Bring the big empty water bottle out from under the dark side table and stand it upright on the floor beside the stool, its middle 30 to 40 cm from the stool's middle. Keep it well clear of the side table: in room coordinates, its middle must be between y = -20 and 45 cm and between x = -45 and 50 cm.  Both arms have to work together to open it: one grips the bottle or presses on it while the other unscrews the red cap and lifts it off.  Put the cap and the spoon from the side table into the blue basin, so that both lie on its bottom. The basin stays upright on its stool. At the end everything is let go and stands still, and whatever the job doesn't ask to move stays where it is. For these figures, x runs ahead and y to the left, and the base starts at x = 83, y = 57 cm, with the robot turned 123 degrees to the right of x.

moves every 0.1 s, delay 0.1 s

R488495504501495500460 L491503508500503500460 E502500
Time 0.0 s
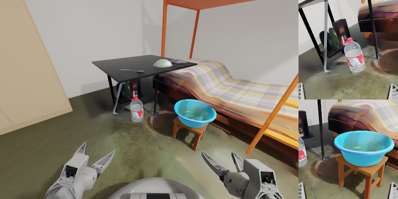C531 R573616328503538593600501496119e548566167 L443614333502533594595530488119e454568169 E500530

R476491508501491501460 L483506516500506500460
R460484515502485502472 L472510529501509500469e448547526
R450479519503481502500 L464512538501512499494e432551537
R445476521504479501500 L468515546501514500500
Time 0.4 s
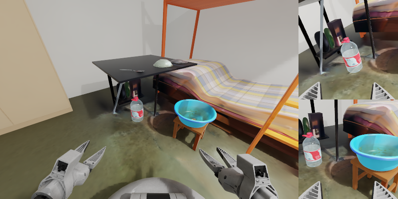C531 R562612332488536592599502512073e553571169 L434618339511534593593530479071e444579176 E500530

R445475521504479501500 L472516551501514500500
R445475522504479502500 L483520554499501496500
R445475522504479502500 L492523557496487492500
R446474522504479501500e538550563 L504526554495483490500
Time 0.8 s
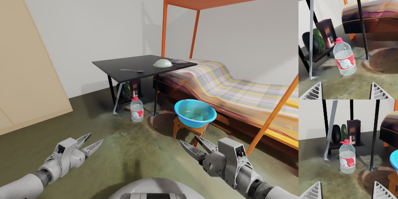C531 R539603340461532586592504540073e566588181 L425627359519535592592526471069e426596196 E500530

R448475522504479501500e537546573 L508526552495483490500
R448475522504479500500 L511527551495483490500
R447475523504479501500 L512527552495483490500
R447473523505479501500 L511523545496485491500
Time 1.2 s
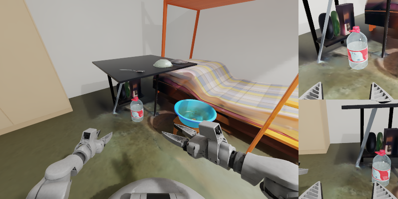C531 R517595347436528572576505565073e579604208 L429638379502541591599512493069e435609216 E500530

R450473523505480501500 L510518538497488492500
R451470522505480501500 L507513526498492494500
R452467522505479501500 L506509518498495496500e503503521
R455463522503481499500 L503505509499497499500e494501510
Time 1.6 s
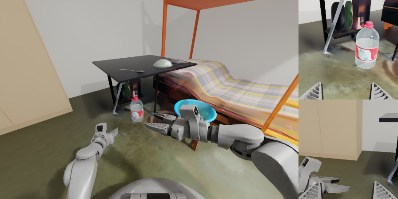C531 R495586354417523551553503585073e585609242 L433645392492545589600502507069e445613232 E500530

R457458523502484497500 L502502503
R459453521502485496500
R461449520501486495500 L502501500
R463447519501487495500 L502501500
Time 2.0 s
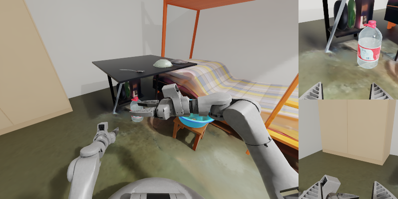C530 R476573361408527530531502595073e583601276 L433646394491546589600502509069e443614234 E500530

R463445517501486495500 L502501500e490499499
R469451514501488496500e486442560 Le488499499
R475455513501491497500 L499502499
R483467510501494498500
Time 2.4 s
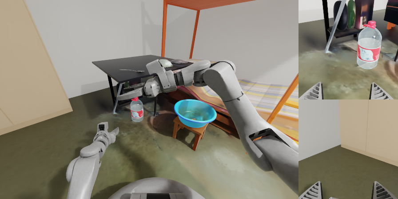C530 R463557366407533513514502599073e577582302 L433646394491545589600502509069e441613234 E500530

R487476506501495499500
R493488503
R498493502
R499498501
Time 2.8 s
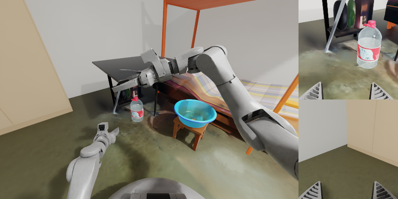C530 R458550368407535508509502600073e574572310 L433646394491546589600502509069e441613234 E500530

hold
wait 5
B505501498
B510502497
B515503496
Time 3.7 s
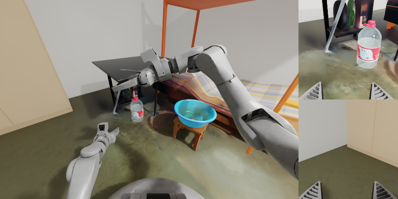C530 R458549368407535508509501600073e574572310 L434646394491546589600502509069e441613234 E500530

B519504496
B521505496
B522505496
B522506496
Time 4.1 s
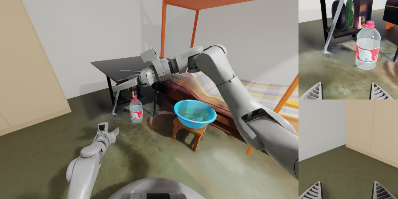C530 R460546368407535508509501600073e576569309 L435643393491546589600502509069e442610233 E500530

B522506495
B522506495
B522506496
B522505496
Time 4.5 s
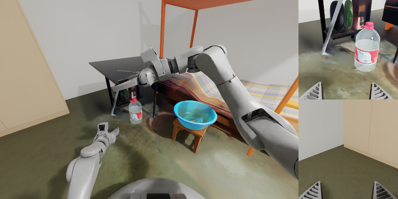C530 R460547368407535508508501600073e576569310 L435643393491546589600502509069e443610233 E500530

B522505496
B522505496
B522506495
B522506495
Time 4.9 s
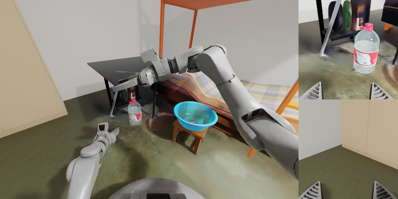C530 R461547368407535508508501600073e577569310 L437643394491546589600502509069e444611234 E500530

B522506495
B522506496
B522506496
B522506496
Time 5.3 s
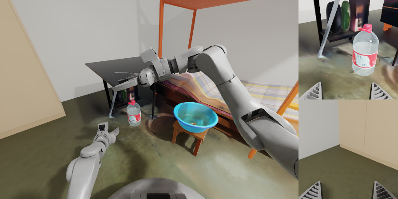C530 R461547368407535507508501600073e577569310 L436643393491546589600502510069e444611233 E500530

B522506496
B522505495
B522505495
B522505495
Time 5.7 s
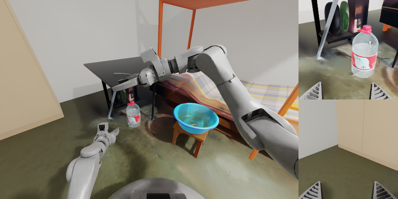C530 R460547367406535507508501600073e576569309 L435643392491546589600502510069e443610232 E500530

B522506495
B522506496
B522506496
B522506496
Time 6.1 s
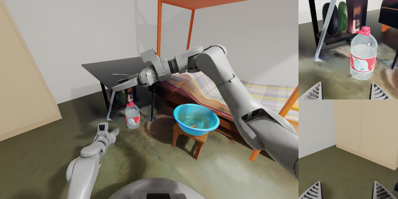C530 R459546367407535508509501600073e574568308 L434642392492546589600502508069e440610232 E500530

B522506496
B522506496
B522506495
B522505495
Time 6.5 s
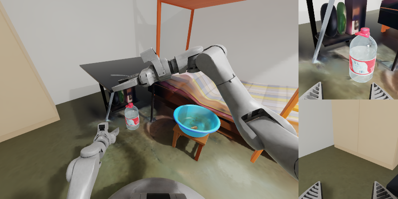C530 R461548367407535507508501600073e578570310 L437644393491546589600502509069e445612233 E500530

B522505495
B522505495
B522506496
B522506496
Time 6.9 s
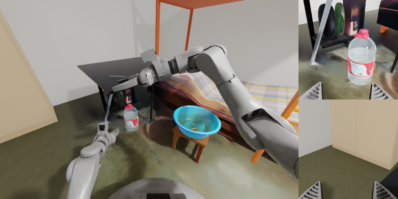C530 R462543366407535508509501600073e577566307 L437640391491546589600502509069e444607231 E500530

B522506496
B522506496
B523506495
B523506495
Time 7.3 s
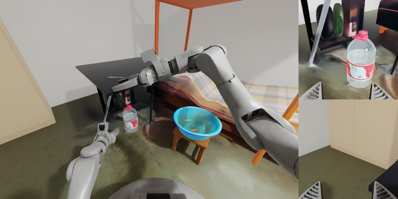C531 R461548369407535507508501600073e577570311 L436644394491546589600502509069e444612234 E500530

B523506495
B522506496
B522506496
B522506496
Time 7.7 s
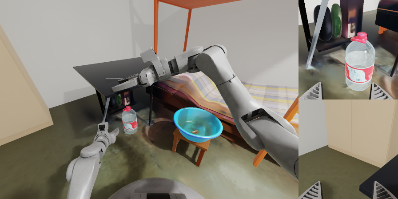C530 R460547369407535508509501600073e576570311 L436644395491546589600502509069e442611235 E500530

B522506495
B522505495
B522505495
B522505496
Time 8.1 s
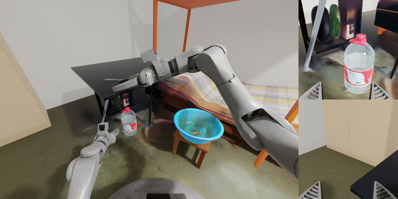C530 R461547370407535508508501600073e577569312 L437643395491546589600502509069e444611235 E500530

B522506496
B522506496
B522506496
B522506495
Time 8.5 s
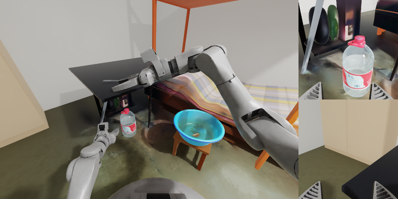C531 R460547365407535507508501600073e576570308 L435644390491546589600502510069e443611230 E500530

B522506495
B522506495
B522506496
B522506496
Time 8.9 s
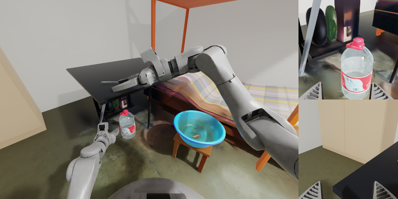C530 R462548373407535509510501600073e577571313 L437645398492546589600502508069e443612238 E500530

B522506496
B522506496
B522506496
B522506495
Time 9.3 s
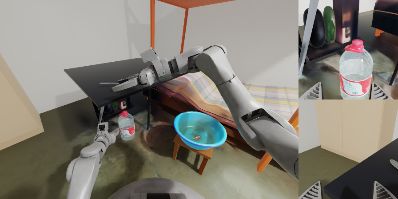C529 R462544369406535507508501600073e579566312 L438640394490546588600502510069e446608235 E500530

B522506495
B522506495
B522506496
B522506496
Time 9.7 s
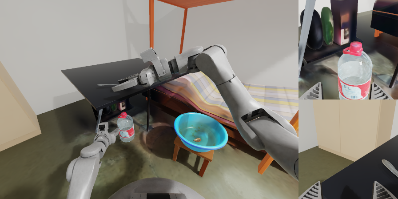C530 R461547370407535507508501600073e577569313 L436643395491546589600502510069e444611235 E500530

B522506496
B522506496
B522506495
B522505495
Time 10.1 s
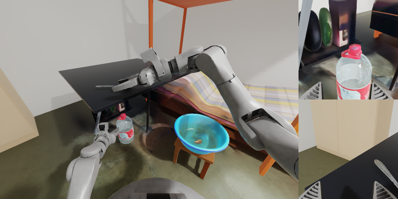C530 R461550368407535508509501600073e577572309 L437646394492546589600502508069e443613234 E500530

B522505495
B521506496
B521506496
B521506496
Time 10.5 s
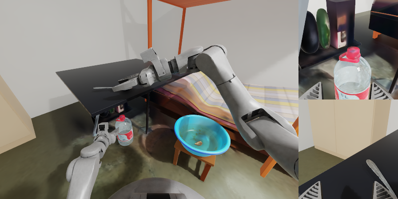C529 R460546369407535508508501600073e576568311 L435642395491546589600502509069e443610235 E500530

B522506496
B522506495
B522506495
B522506495
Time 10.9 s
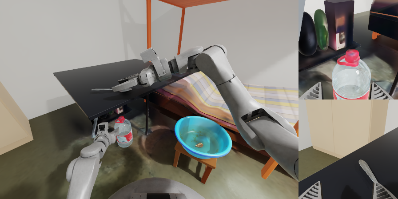C530 R460546368407535508509501600073e575568309 L435642394492546589600502508069e442610234 E500530

B522506496
B522506496
B522506496
B522506495
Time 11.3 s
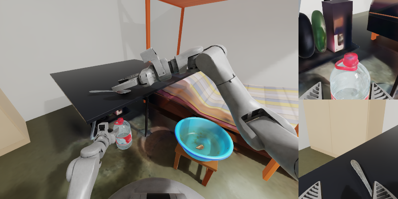C530 R463549370407535507508501600073e579572312 L438646395491546589600502510069e446613235 E500530

B522506495
B517505497
B512504498
B507503499
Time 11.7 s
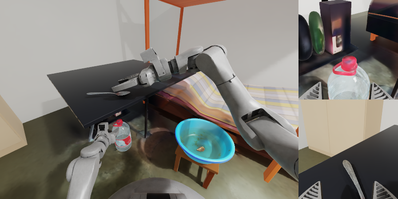C530 R462546367406535507508501600073e578569309 L437643392490546588599502510069e445610232 E500530

hold
hold
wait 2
R493506503500503496500
R486511505499505492500
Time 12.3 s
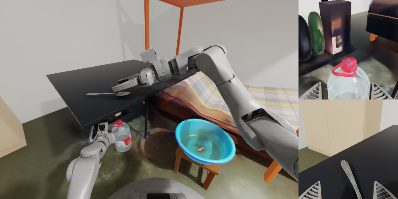C531 R460549367407536508509501600073e575571309 L435645392491546589600502509069e443613232 E500530

R477517507498508488500
R472520510498510485500
R474518507499507489500e473481510
R480513504500503494500e485489505
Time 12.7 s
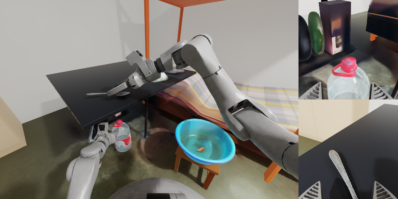C531 R450558371415551517520501598073e566565313 L435645392491546589600502509069e443613232 E500530

R488512504
R491510502
R495508502
R497508501
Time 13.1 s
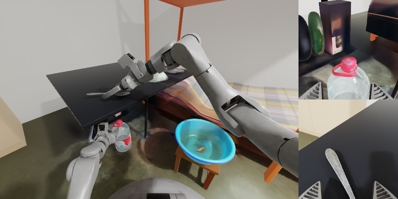C531 R445561372418554518522500598073e562563314 L435645392491546589600502509069e443613232 E500530

R498505501e507499501
R499503501e507498501
R502499503
hold
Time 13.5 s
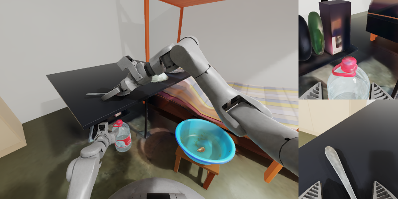C531 R445563372418554518522501598073e563563314 L435645392491546589600502509069e443613232 E500530

hold
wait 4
R500500500500500500460
R500500500500500500460
R500500500500500500460
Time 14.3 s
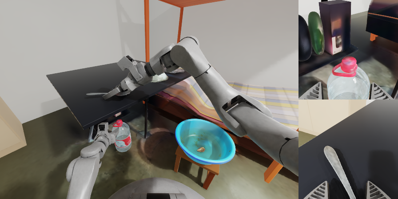C531 R445563372418554518522501598041e563563314 L435645392491546589600502509069e443613232 E500530

R500500500500500500472
R500500500500500500480
R500500500500500500492
R500500500500500500492
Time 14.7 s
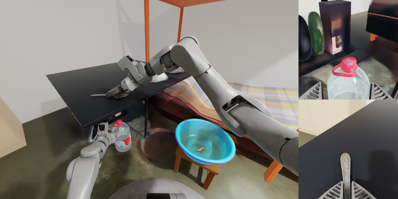C531 R445563372418554518522501598009e563563314 L435645392491546589600502509069e443613232 E500530

R500500500500500500492
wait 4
R500487500
R500474500
R507461499500501500493
R513455498
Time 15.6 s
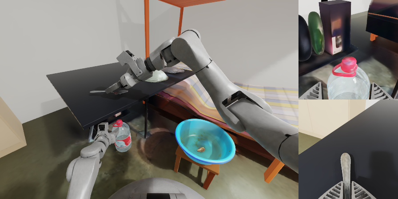C531 R445556372418554518522501598008e563559315 L435645392491546589600502509069e443613232 E500530

R530470499501506501493e536476506
R547487504502512502493
R562500506502515501493e560508490
R567507505502515501493e559514484
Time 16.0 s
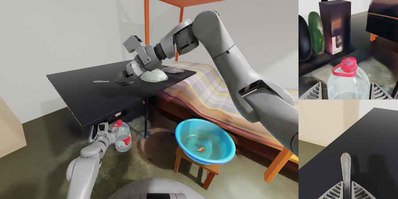C531 R460545369418551527532501595008e576553315 L435645392491546589600502509069e443613232 E500530

R566509506502515501493
R564510503501514501493
R563514500500513501493e557511468
R563514500500514501493e564505460
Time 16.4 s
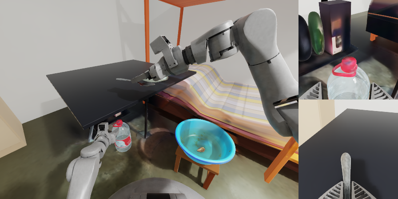C531 R482545370423547542547500588008e594558308 L435645392491546589600502509069e443613232 E500530

R565510502501515501493
R564510501501514501493
R562514499500513501493e553498440
R560518497499513501493e548496433
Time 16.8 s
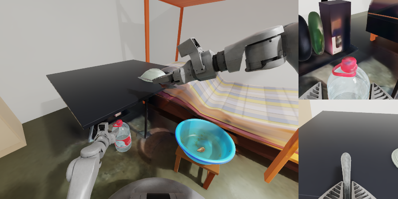C531 R507545370430543557563499578008e615560291 L435645392491546589600502509069e443613232 E500530

R559523498499514501493
R555532497497513501493
R551544496495510500493
R551548498494509499493
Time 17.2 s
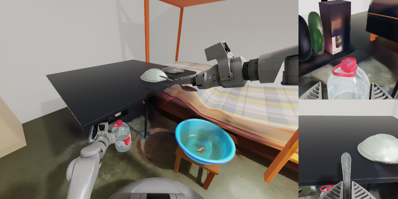C531 R531547370441539571576499564008e627563268 L435645392491546589600502509069e443613232 E500530

R547550498493507499493
R546549499494506499493e497525465
R543550500494506499493e499520460
R539557500493506498493
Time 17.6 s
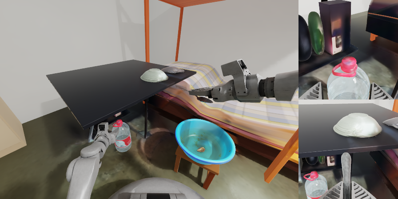C531 R553564371451544575583500555008e624576255 L435645392491546589600502509069e443613232 E500530

R538555501494505499493
R538552500495505499493e499510460
R538552500495506499493e503501458
R539555500494506498493
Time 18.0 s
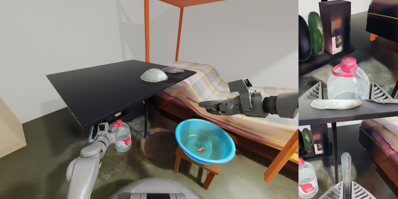C531 R567580372457549576587501549008e623582244 L435645392491546589600502509069e443613232 E500530

R540553500494506498493
R541550502495506499493
R540550502496506499493
R539551501496506499493
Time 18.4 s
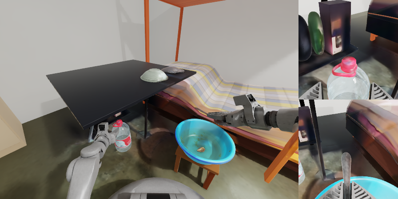C531 R583599374464554576591501542008e622583233 L435645392491546589600502509069e443613232 E500530

R537552502495506498493
R536552504495506498492
R530553508495505498492
R525556510495504498492
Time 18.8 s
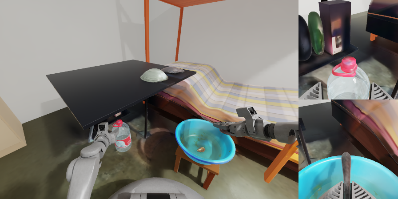C531 R597619376472559575594502534009e620584230 L435645392491546589600502509069e443613232 E500530

R517553516495503497492
R511552520495501497492
R505549524496500497492
R501546526496501497492
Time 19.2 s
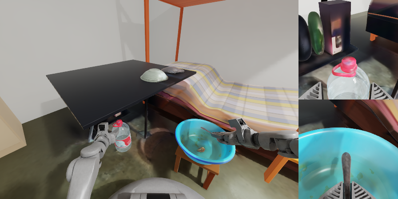C531 R602644380475567570595502532009e619586236 L435645392491546589600502509069e443613232 E500530

R498544528496501497492
R498543529496501498492
R499532523
R499520517
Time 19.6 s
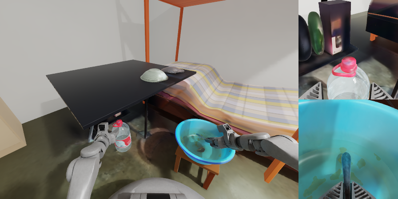C531 R600665388478573565595502531009e615591248 L435645392491546589600502509069e443613232 E500530

R499517509
R499516505
R499512503
R499509501
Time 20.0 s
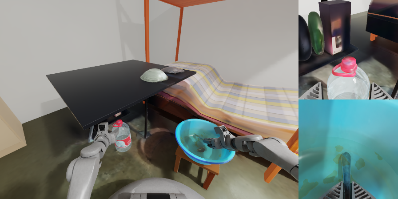C531 R600672392478572566595502530009e611594252 L435645392491546589600502509069e443613232 E500530

R499504500
R500502500
hold
hold
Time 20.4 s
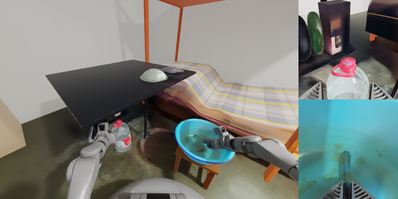C531 R600673392477572566595502530009e610595252 L435645392491546589600502509069e443613232 E500530

R500501500500499499540 L499503513
R500501500500499499540 L498507525
R500501500500500499531 L495508543
R500502499500500499507 L493509554501500500500
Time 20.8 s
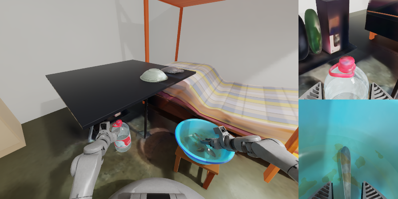C531 R600673392478572566595501531044e611594252 L436649398491547588600502509069e443613238 E500530

R501489494 L494506552
R503476488 L495503546
R504462478 L496501532
R501456468 L497498522
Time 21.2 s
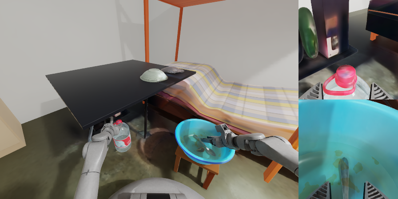C531 R601664391478571567595501531048e614592249 L434654415491547588600502509069e441612254 E500530

R497456461497499499500 L497497512
R494460457495498498500 L497497506
R492460457495498498500 L498497502
R492459458496499498500e507490480 L498497501
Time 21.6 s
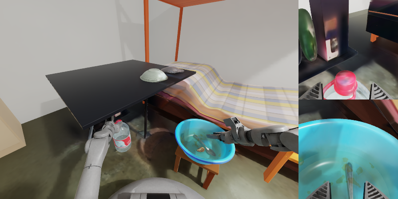C531 R600643379478572566595500531048e621584240 L434654419491547588600502509069e440611258 E500530

R492467462497499499500e505493484 L498497501
R492474468497499500500 L498497501
R495484477497499499500 L499497501
R497490484 L499498501
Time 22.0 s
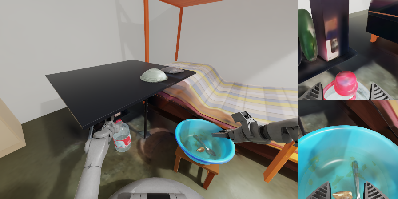C531 R598628367479574564595500532048e623581235 L434654419491546588600502509069e440611258 E500530

R498495491e506490495
R499500495e506491496
R501502498
hold
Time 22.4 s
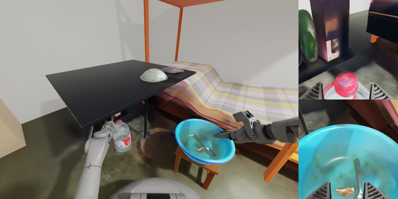C531 R597626364479575563594499533048e625578233 L434653419491546588600502509069e440611259 E500530

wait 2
L499506510
L497513520
L496520530
L495523536
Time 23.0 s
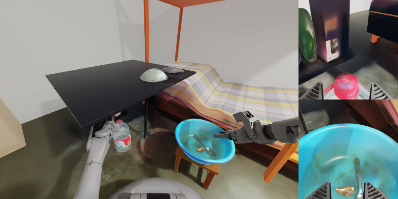C531 R597626364479575563595499533048e625578233 L433657424491546588600502509069e439609263 E500530

L496520531
L497516524
L498513517
L499511513
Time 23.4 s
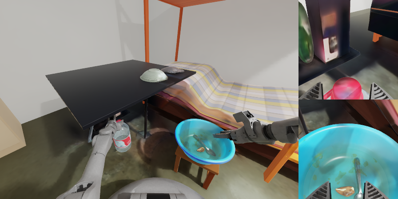C531 R597626364479575563595499533048e625578233 L431665435491546588600502509069e437605275 E500530

L499508509
L500506506
L500503503
L500502501
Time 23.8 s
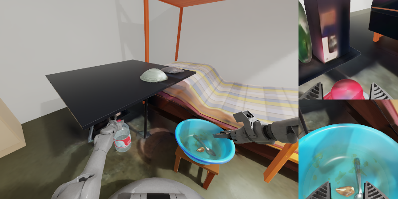C531 R597626364479575563595499533048e625578233 L431667439491546589600502509069e437602279 E500530

L500502500
L500502499
L500502499
L500502499
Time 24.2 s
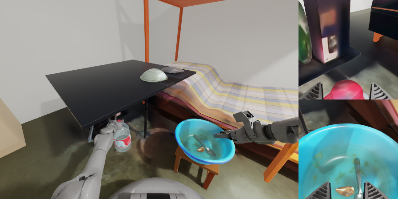C531 R597626364479575563595499533048e625578233 L431667439491546589600502509069e437602280 E500530

L501502499
L501502499
hold
L501501499499501500460
L500501499500501500460
L500500500500500500460
L501500500500500500460
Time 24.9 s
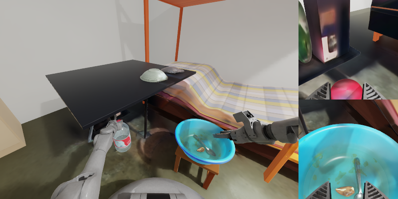C531 R597626364479575563595499533048e625578233 L431668439492546588600502509046e436602280 E500530

L501500500500500500460
L501500500500500500460
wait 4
L504490497
L508480493
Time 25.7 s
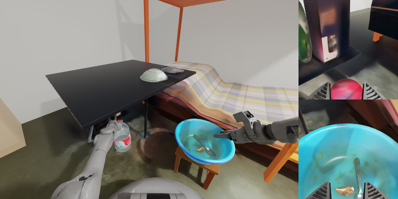C531 R597626364479575563595499533048e625578233 L431667439491546588600501509046e437602279 E500530

L522480480500507500490
L533486468500513500490
L537497460499517501490
L539502458499519501490
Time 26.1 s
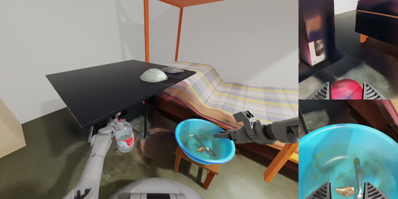C531 R597626364479575563595499533048e625578233 L442660430503546589600501497046e436607269 E500530

L539504457500519501490
L539503457500519500490
L540502458500519500490
L540500460500520501490
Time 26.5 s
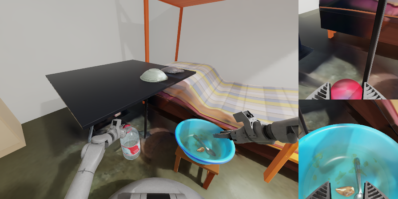C531 R597626364479575563595499533048e625578233 L459661413526546585595500470046e429609256 E500530

L541500460501520501490
L540499460501519501490
L541499459501519500490
L542499460501520500490
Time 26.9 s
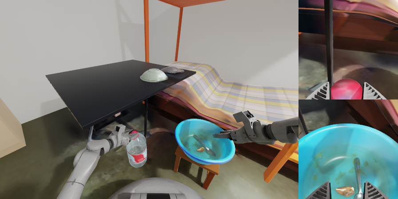C531 R597626364479575563595499533048e625578233 L475661396548546574584501445046e422608249 E500530

L542499460501520500490
L541498460500520500490
L541498460500520500490
L541498461501520501490e495497502
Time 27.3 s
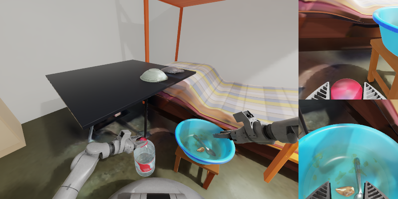C531 R597626364479575563595499533048e625578233 L492662378567546558565500424046e417606247 E500530

L541498461502519500490e497498504
L541498462501519500490
L532505469501516500490
L524508478501512500490
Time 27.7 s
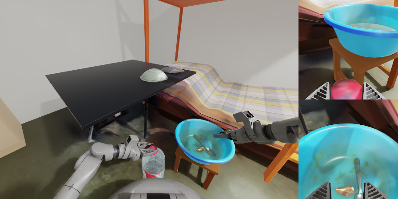C531 R597626364479575563595499533048e625578233 L508662361580546538543500410046e416604249 E500530

L512512489501507500490
L503512498
L499509501
L501506500
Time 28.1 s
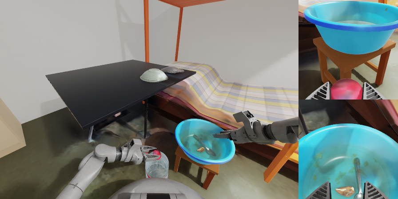C531 R597626364479575563595499533048e625578233 L513667357583546532536501407046e416604252 E500530

L501502501
hold
hold
hold
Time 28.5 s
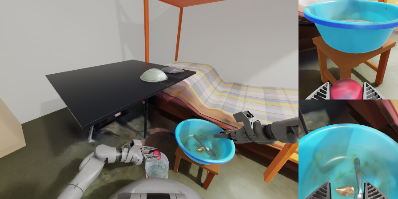C531 R597626364479575563595499533048e625578233 L513667357583545532535501406046e416604252 E500530

hold
R487498503502498498522 L500501500500500501524
R474495506504495495522 L500500500500500501524
R454490510508491491512 L499500500500500500523
R444485514510488488500e508487514 L500500499500500500505
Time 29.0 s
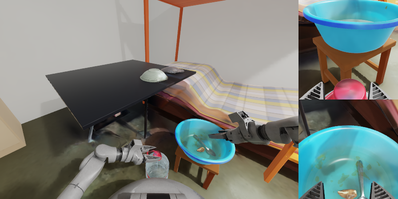C531 R591626365480574564593493536068e625578235 L513668357583546532535501406066e416604252 E500530

R439484515511487488500e510483520 L497493498
R440486514511487487500 L494486497
R443490511510487487500 L477486491500500499500
R448489511510487488500 L465487485500500498500
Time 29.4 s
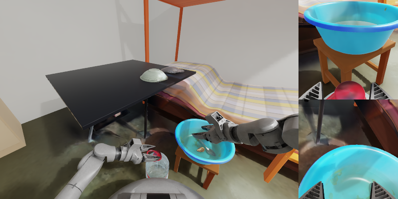C531 R566625368481570569583473550069e627574243 L511664356583546532535502406069e414603250 E500530

R458490509504487489500e490508544 L462495483501500498500
R465490510499487490500e482513554 L465501483502501497500e478486485
R469491509497488491500 L474504486e481487492
R472493509497489491500 L479505491
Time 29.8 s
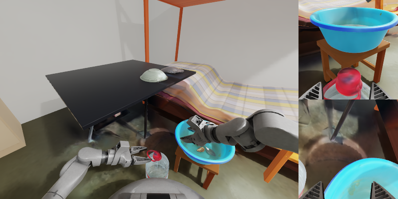C531 R549628367479574564567464564069e624576259 L497662351585542532535502406069e408600245 E500530

R474499505496489492500e482497547 L490502496
R475502503495489493500e490482544 L496500498
R478502504496490492500
R476502503496490491500 L499498500e492493502
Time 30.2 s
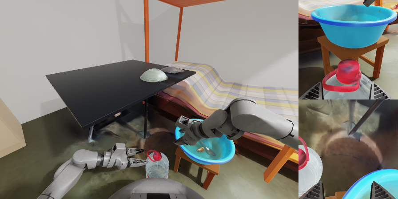C531 R537634365478582552552465578069e617574276 L494663349585542532535502406069e405598244 E500530

R470505502494487490500e481465553 L499497500e491492503
R466506504494485489500 L498499500
R459506506493483488500
R454513500491482487500
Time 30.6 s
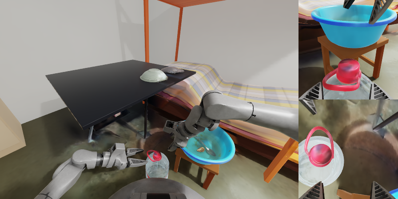C531 R525644359482592535531471591069e609564295 L493663349585542532535502406069e403597244 E500530

R457508503493484489500
R461509499494485491500
R473506500496489494500e464470524 Le494494503
R481502502498493496500e474472517 Le494494503
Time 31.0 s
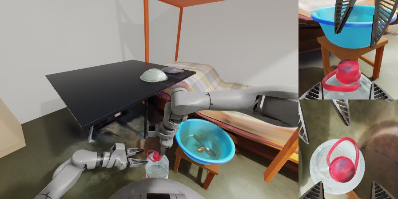C531 R511652356490598520508481598069e591554311 L494663349585542532535502406069e403596245 E500530

R489496505500497498500 L498500501
R495496503
hold
hold
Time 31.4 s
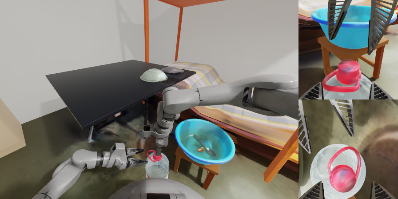C531 R507652357492598518503482598069e585548315 L493663349585542532535502406069e402595245 E500530

hold
hold
hold
hold
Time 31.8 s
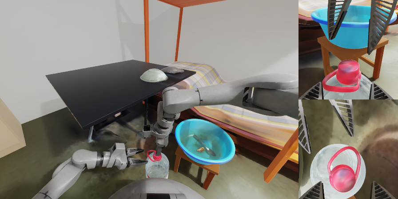C531 R507652357492598519503482598069e585548315 L493663349585542532535502406069e402595246 E500530

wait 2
R500510501495500498500 L501512500500500500540
R500520503491500496500 L502523500500500499540
R497524509491500495500 L504538500500499499533
R496526507491499495500 L506547501500499500515
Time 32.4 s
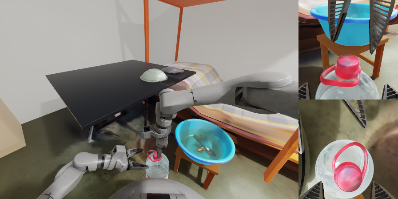C531 R509658356496600509503491600069e580547316 L494669349585541532535502406109e404597248 E500530

R495520505494499497500e473499504 L516537505500500500507
R495513504496500499500e481500502 L523521511
R496507503 L528508514
R498506503499500499500 L528504514
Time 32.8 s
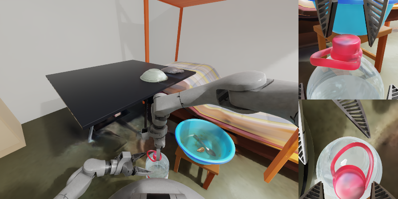C531 R508666357500600500503500600069e571547318 L501681351585541532535501406119e411601254 E500530

R499504501 L525503511
R498503500 L520504509
L514504506
L509503504
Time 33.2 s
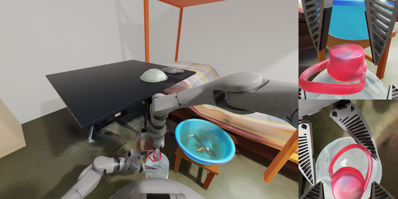C531 R508667358501600500503500600069e569548318 L510682355585540533535502406119e416603258 E500530

L504503501
L501504500
L500504499
L500503499
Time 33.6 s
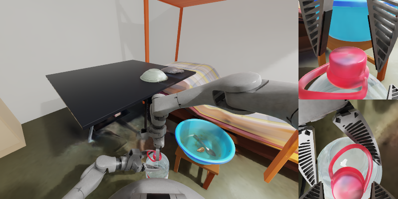C531 R508667358501600500503500600069e569548318 L512682356585540533535502406119e417603259 E500530

L500503499
L500503499
L500502499
hold
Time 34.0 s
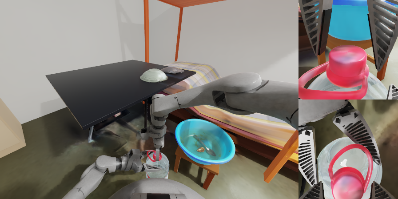C531 R508667358501600500503500600069e569548318 L512682356585541533535502406119e417603260 E500530

hold
hold
R500500500500500500465 L500500500500500500474
R500500500500500500465 L500500500500500500474
R500500500500500500483 L500500500500500500488
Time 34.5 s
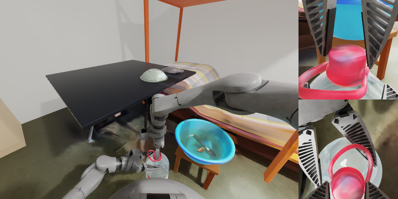C531 R508667358501600500503500600048e569548318 L512682356585541533535502406101e417603259 E500530

R500500499500500500490 L498501499
R500500499500500500490 L498502499
R500500499500500500490 L498502499
L499502500499499500507
L499502500
L498502499
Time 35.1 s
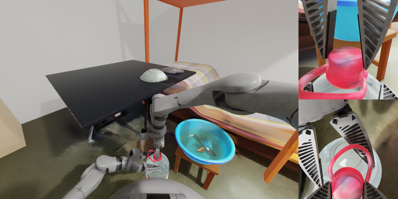C530 R508667358501600500503500600045e569548318 L512682356585541533535502406096e417603259 E500530

L498502499
L498502500
L499502500
L498502500
L498502500
R500500500500496500490 L498502500
R500500500500492500490 L498502500
R500499500500486500490 L499502500
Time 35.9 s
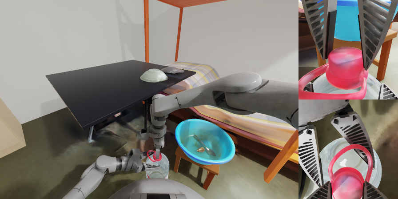C530 R508667358501600500499500600045e569547318 L512682356585541533535502406096e417603259 E500530

R500499500500482500490 L499502500
R500499500500480500490 L499502500
R500499500500480500490 L498502500
R499499500500480500490 L498502499
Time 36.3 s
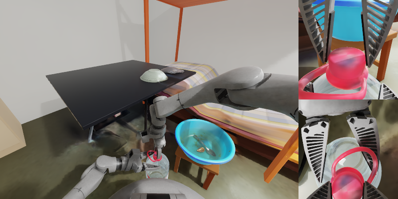C530 R508668357501600500475501597045e571543319 L512682356585541533535502406095e417603259 E500530

R499499500500480500490 L498502499
R499499500500480500490 L499502499
R499499500500480501490e506497500 L499502499
R499499500500481501490e506499500 L498502499
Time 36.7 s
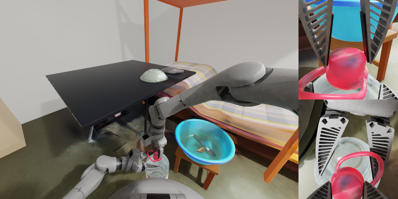C530 R508667356502600500448501586045e572540319 L512682356585541533535502407095e417603259 E500530

R499499500500481501490 L498503499
R499499500500481500490 L498503499
R499499501500481500490 L498503499
R499499501500480500490 L498503499
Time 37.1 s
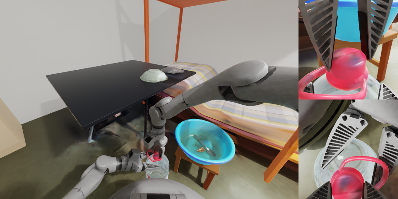C530 R508667355501600500427501568045e573539319 L512682356585541533536502407094e417603259 E500530

R499499501500480500490 L498503499
R499499501500481500490 L499502499
R499499501500481501490e501503500 L499502499
R499499501500480501490e501504500 L498503499
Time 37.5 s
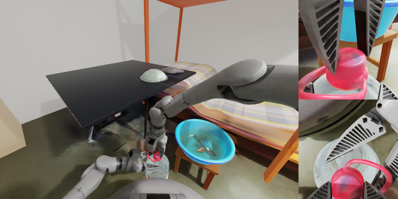C530 R509667355502600501411501545045e573538319 L512682356585540533536502407094e417603259 E500530

R498499501499481501490 L498503499
R498499501499481500490 L499503499
R498500501500481500490 L499503499
R498499501500483501490 L499503499
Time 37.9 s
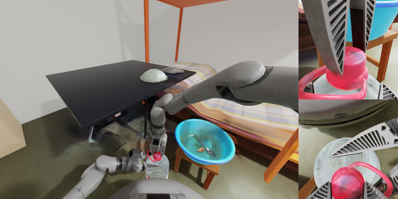C530 R510667354502600500402502519045e572539319 L512682356585540533536502407094e417603259 E500530

R498497501500484501490 L499503499
R498493501500487501490 L499503499
R498489501500490501490 L498503499
R497487501500493501490 L498503499
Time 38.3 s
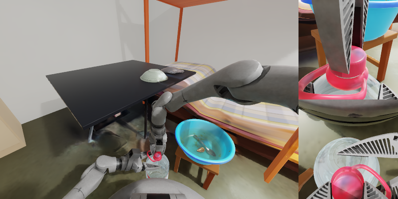C530 R511666354501600500400501498045e571538319 L512682356585540533536502407094e417603259 E500530

R497486501500495500490 L499503499
R497488502500497500490 L499503499
R497490502e504498500 L498503499
R498494502e505500500 L498503499
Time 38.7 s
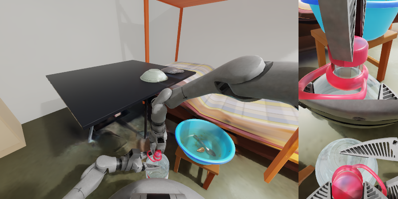C530 R511662354502600500400502492045e571536319 L512682356585540533535502407094e417603259 E500530

L499503499
L499503499
L498503499
L498503499
L499503499
L499503499
L498503499
L498503500
R503488502501502501490 L499503499500500501526
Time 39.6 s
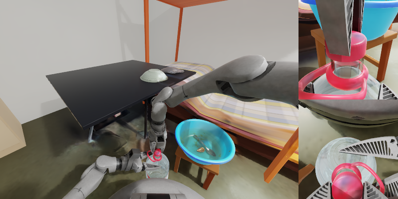C530 R510661354501600500400501492045e572535319 L512682356585540533535502407094e417603259 E500530

R507475504501504501490 L499503499500500501526
R513456509502507500490 L499501500500500500515
R517445512502508500490
R527446517503510501490 L490499497
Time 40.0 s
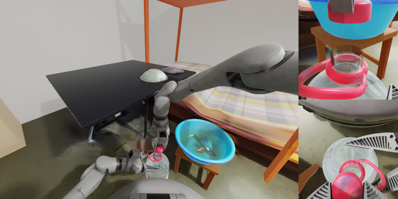C530 R514650355501600501400501497045e578529318 L512683356585542533536501407119e416603259 E500530

R536453520504512501490e538476487 L481498492
R548471522503514501490e541489485 L465497487
R552485523503514502490 L457495483
R558494524503514501490 L455488481
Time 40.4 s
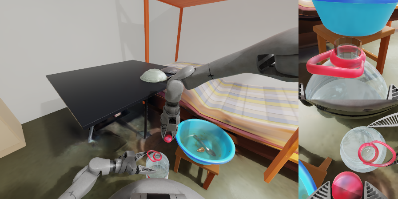C530 R529636362500600505401500513045e591520313 L502682352585541533536501407119e412601255 E500530

R557496524503513501490 L457482481
R557497524503513501490 L465481483
R557498524503513501490 L471484485
R556502524503514501490e525514485 L481488489
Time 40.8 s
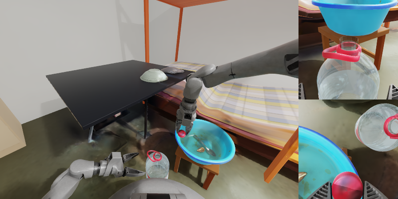C530 R551635370501600508405498531045e603521307 L486675346585541533535502407119e404597248 E500530

R556505524503514501490e522518486 L487492493
R549524519502513501490 L494496497
R541538518502512501490 L497498499e493493503
R525551513501509501490 Le493493504
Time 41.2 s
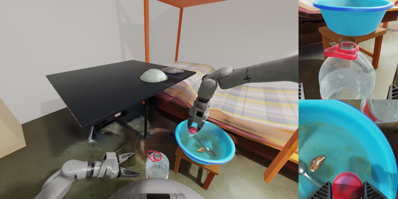C530 R570640380501599513412495547045e609527303 L482673344585541533535501406119e400594245 E500530

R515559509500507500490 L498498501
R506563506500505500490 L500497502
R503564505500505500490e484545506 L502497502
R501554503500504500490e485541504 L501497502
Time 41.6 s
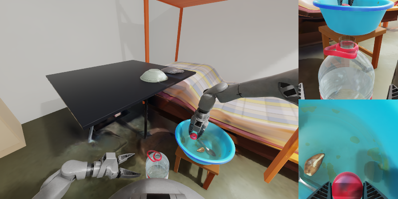C530 R575661385502599515417493555045e606539305 L481673344585542533535501406119e399593245 E500530

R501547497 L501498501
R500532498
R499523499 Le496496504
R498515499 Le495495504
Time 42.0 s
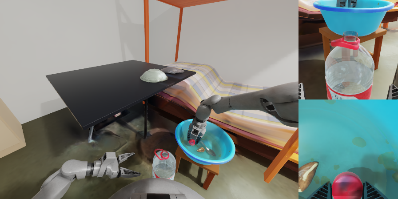C530 R576677386503599514418494558045e601551306 L482672344585541533535501407119e399593246 E500530

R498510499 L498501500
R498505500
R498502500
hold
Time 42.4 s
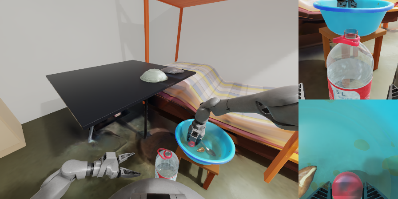C530 R576680386503599514418494558045e600553307 L482672344585541533535502406119e398592246 E500530

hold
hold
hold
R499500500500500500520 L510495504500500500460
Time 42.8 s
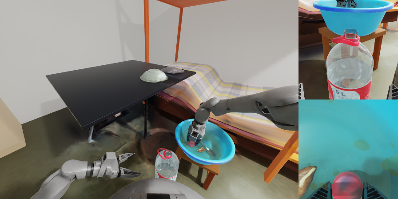C530 R576680386503599514418494558045e600553307 L482672344585541533535502406119e398592246 E500530

R500500500500500500520 L521490507500500500460
R500488499500500500515 L536482511500500499469
R500476498 L545479514500500499495
R502457499 L549476515
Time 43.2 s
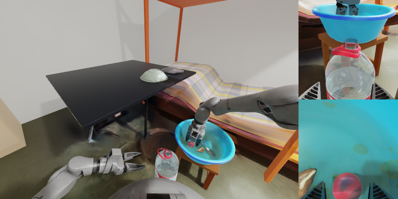C530 R575678384502599514418494557063e601551306 L492667347585540533536502407071e399592247 E500530

R502446497 L548475516
R503442494 L549482517
R503442492 L550488519
R502450492e520481485 L547503520
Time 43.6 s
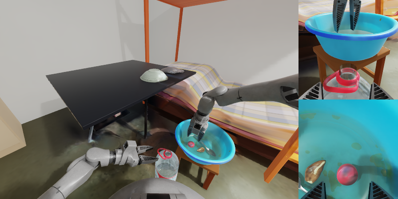C530 R575659381502599514418494556063e609540303 L511659353586540533536501407069e404596252 E500530

R502457493e516487486 L543515520
R504473494 L531519516e528514519
R502480497 L523513513e523510514
R500489499 L518511508
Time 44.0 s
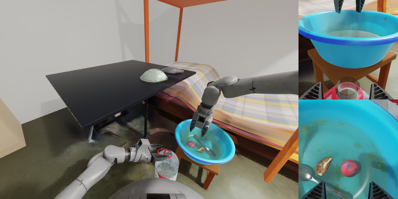C530 R575645378503599514418494557063e614534299 L526665359585540533536501407069e414601260 E500530

R500494501 L514510506
R500497501 L509507505
R500498501 L506505503
R500498501 L503503502
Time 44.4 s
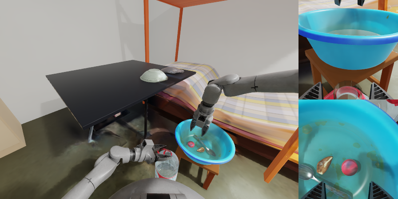C530 R575643378503599514418494557063e615533298 L531668361586540533536501407069e418603263 E500530

R500498501 L501502501
hold
hold
hold
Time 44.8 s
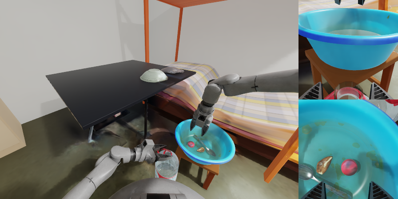C530 R575643378502599514418494557063e615533298 L532668361586540533536501407069e419603264 E500530

hold
hold
hold
L500501500500500500460
L500500500500500500460
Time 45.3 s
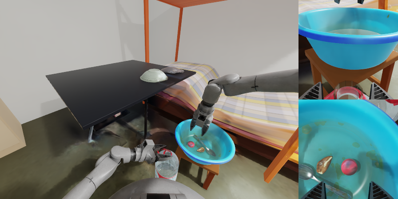C530 R575643378502599514418494557063e615533298 L532669361585540533536502407060e419603264 E500530

L500500500500500500460
L500500500500500500460
L500500500500500500460
L500500500500500500460
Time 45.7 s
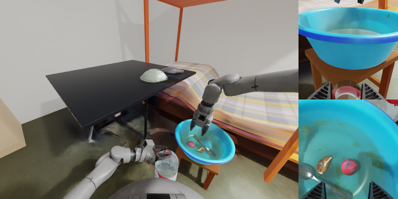C530 R575643378502599514418494557063e615533298 L532669361585540533536502407043e419603263 E500530

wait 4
L491494498
L482487496
L464492491
L453499486
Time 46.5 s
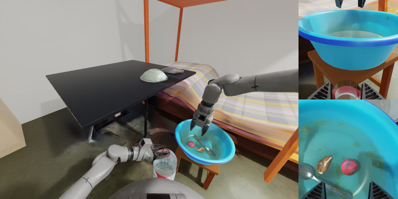C530 R575643378502599514418494557063e615533298 L527665361585540534536502407043e415602261 E500530

L459506488
L472508490
L484509494
L491508497
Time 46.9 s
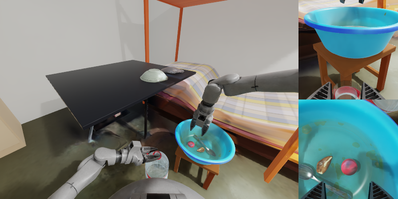C530 R575643378502599514418494557063e615533298 L513667357585540533535502407043e409599257 E500530

L495505499
L497503500
L498502500
hold
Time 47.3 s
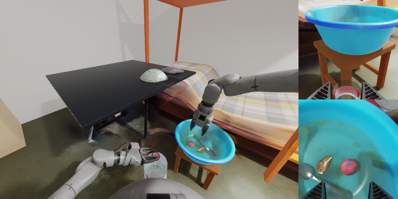C530 R575643378502599514418494557063e615533298 L512669357585540533535502406043e409599257 E500530

hold
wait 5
L499501500499500499528
L499501500499500499528
L499501500500500500526
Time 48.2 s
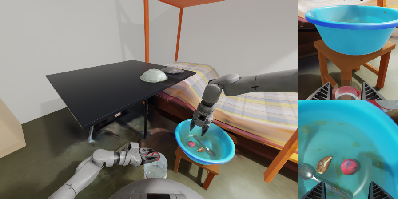C530 R575643378502599514418494557063e615533298 L511669357586540533535502406054e409599257 E500530

L500500500500500500505
hold
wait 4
L497494499
L495489498
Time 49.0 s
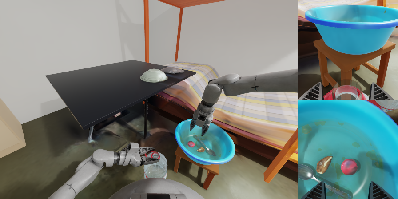C530 R575643378502599514418494557063e615533298 L511669357586540533535502406069e408599256 E500530

L486484495
L480482491
L467488485
L458494480
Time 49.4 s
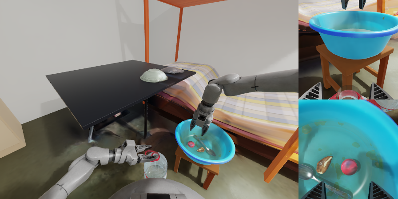C530 R575643378502599514418494557063e615533298 L505661355586539533536502407069e404596253 E500530

L460498481
L467499483
L477499488
L484500491
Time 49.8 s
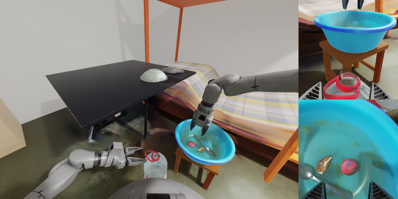C530 R575643378502599514418494557063e615533298 L491659349586540533535502407069e397591246 E500530

L492501495
L497501498
hold
hold
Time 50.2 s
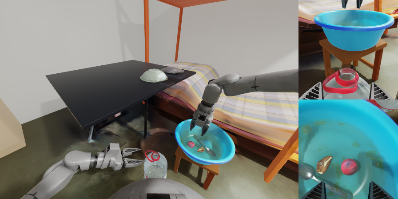C530 R575643378502599514418494557063e615533298 L488659348586540533535502406069e396590245 E500530

hold
hold
hold
hold
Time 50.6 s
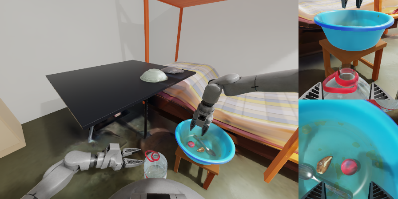C530 R575643378502599514418494557063e615533298 L488659348586540533535502406069e396590245 E500530

hold
hold
hold
hold
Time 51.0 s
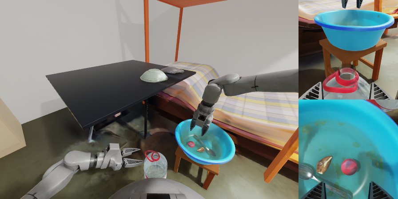C530 R575643378502599514418494557063e615533298 L488659348586540533535502406069e396590245 E500530

hold
hold
hold
hold
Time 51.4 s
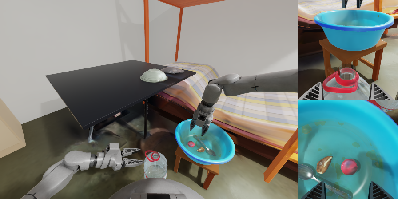C530 R575643378502599514418494557063e615533298 L488659348586540533535502406069e396590245 E500530

done
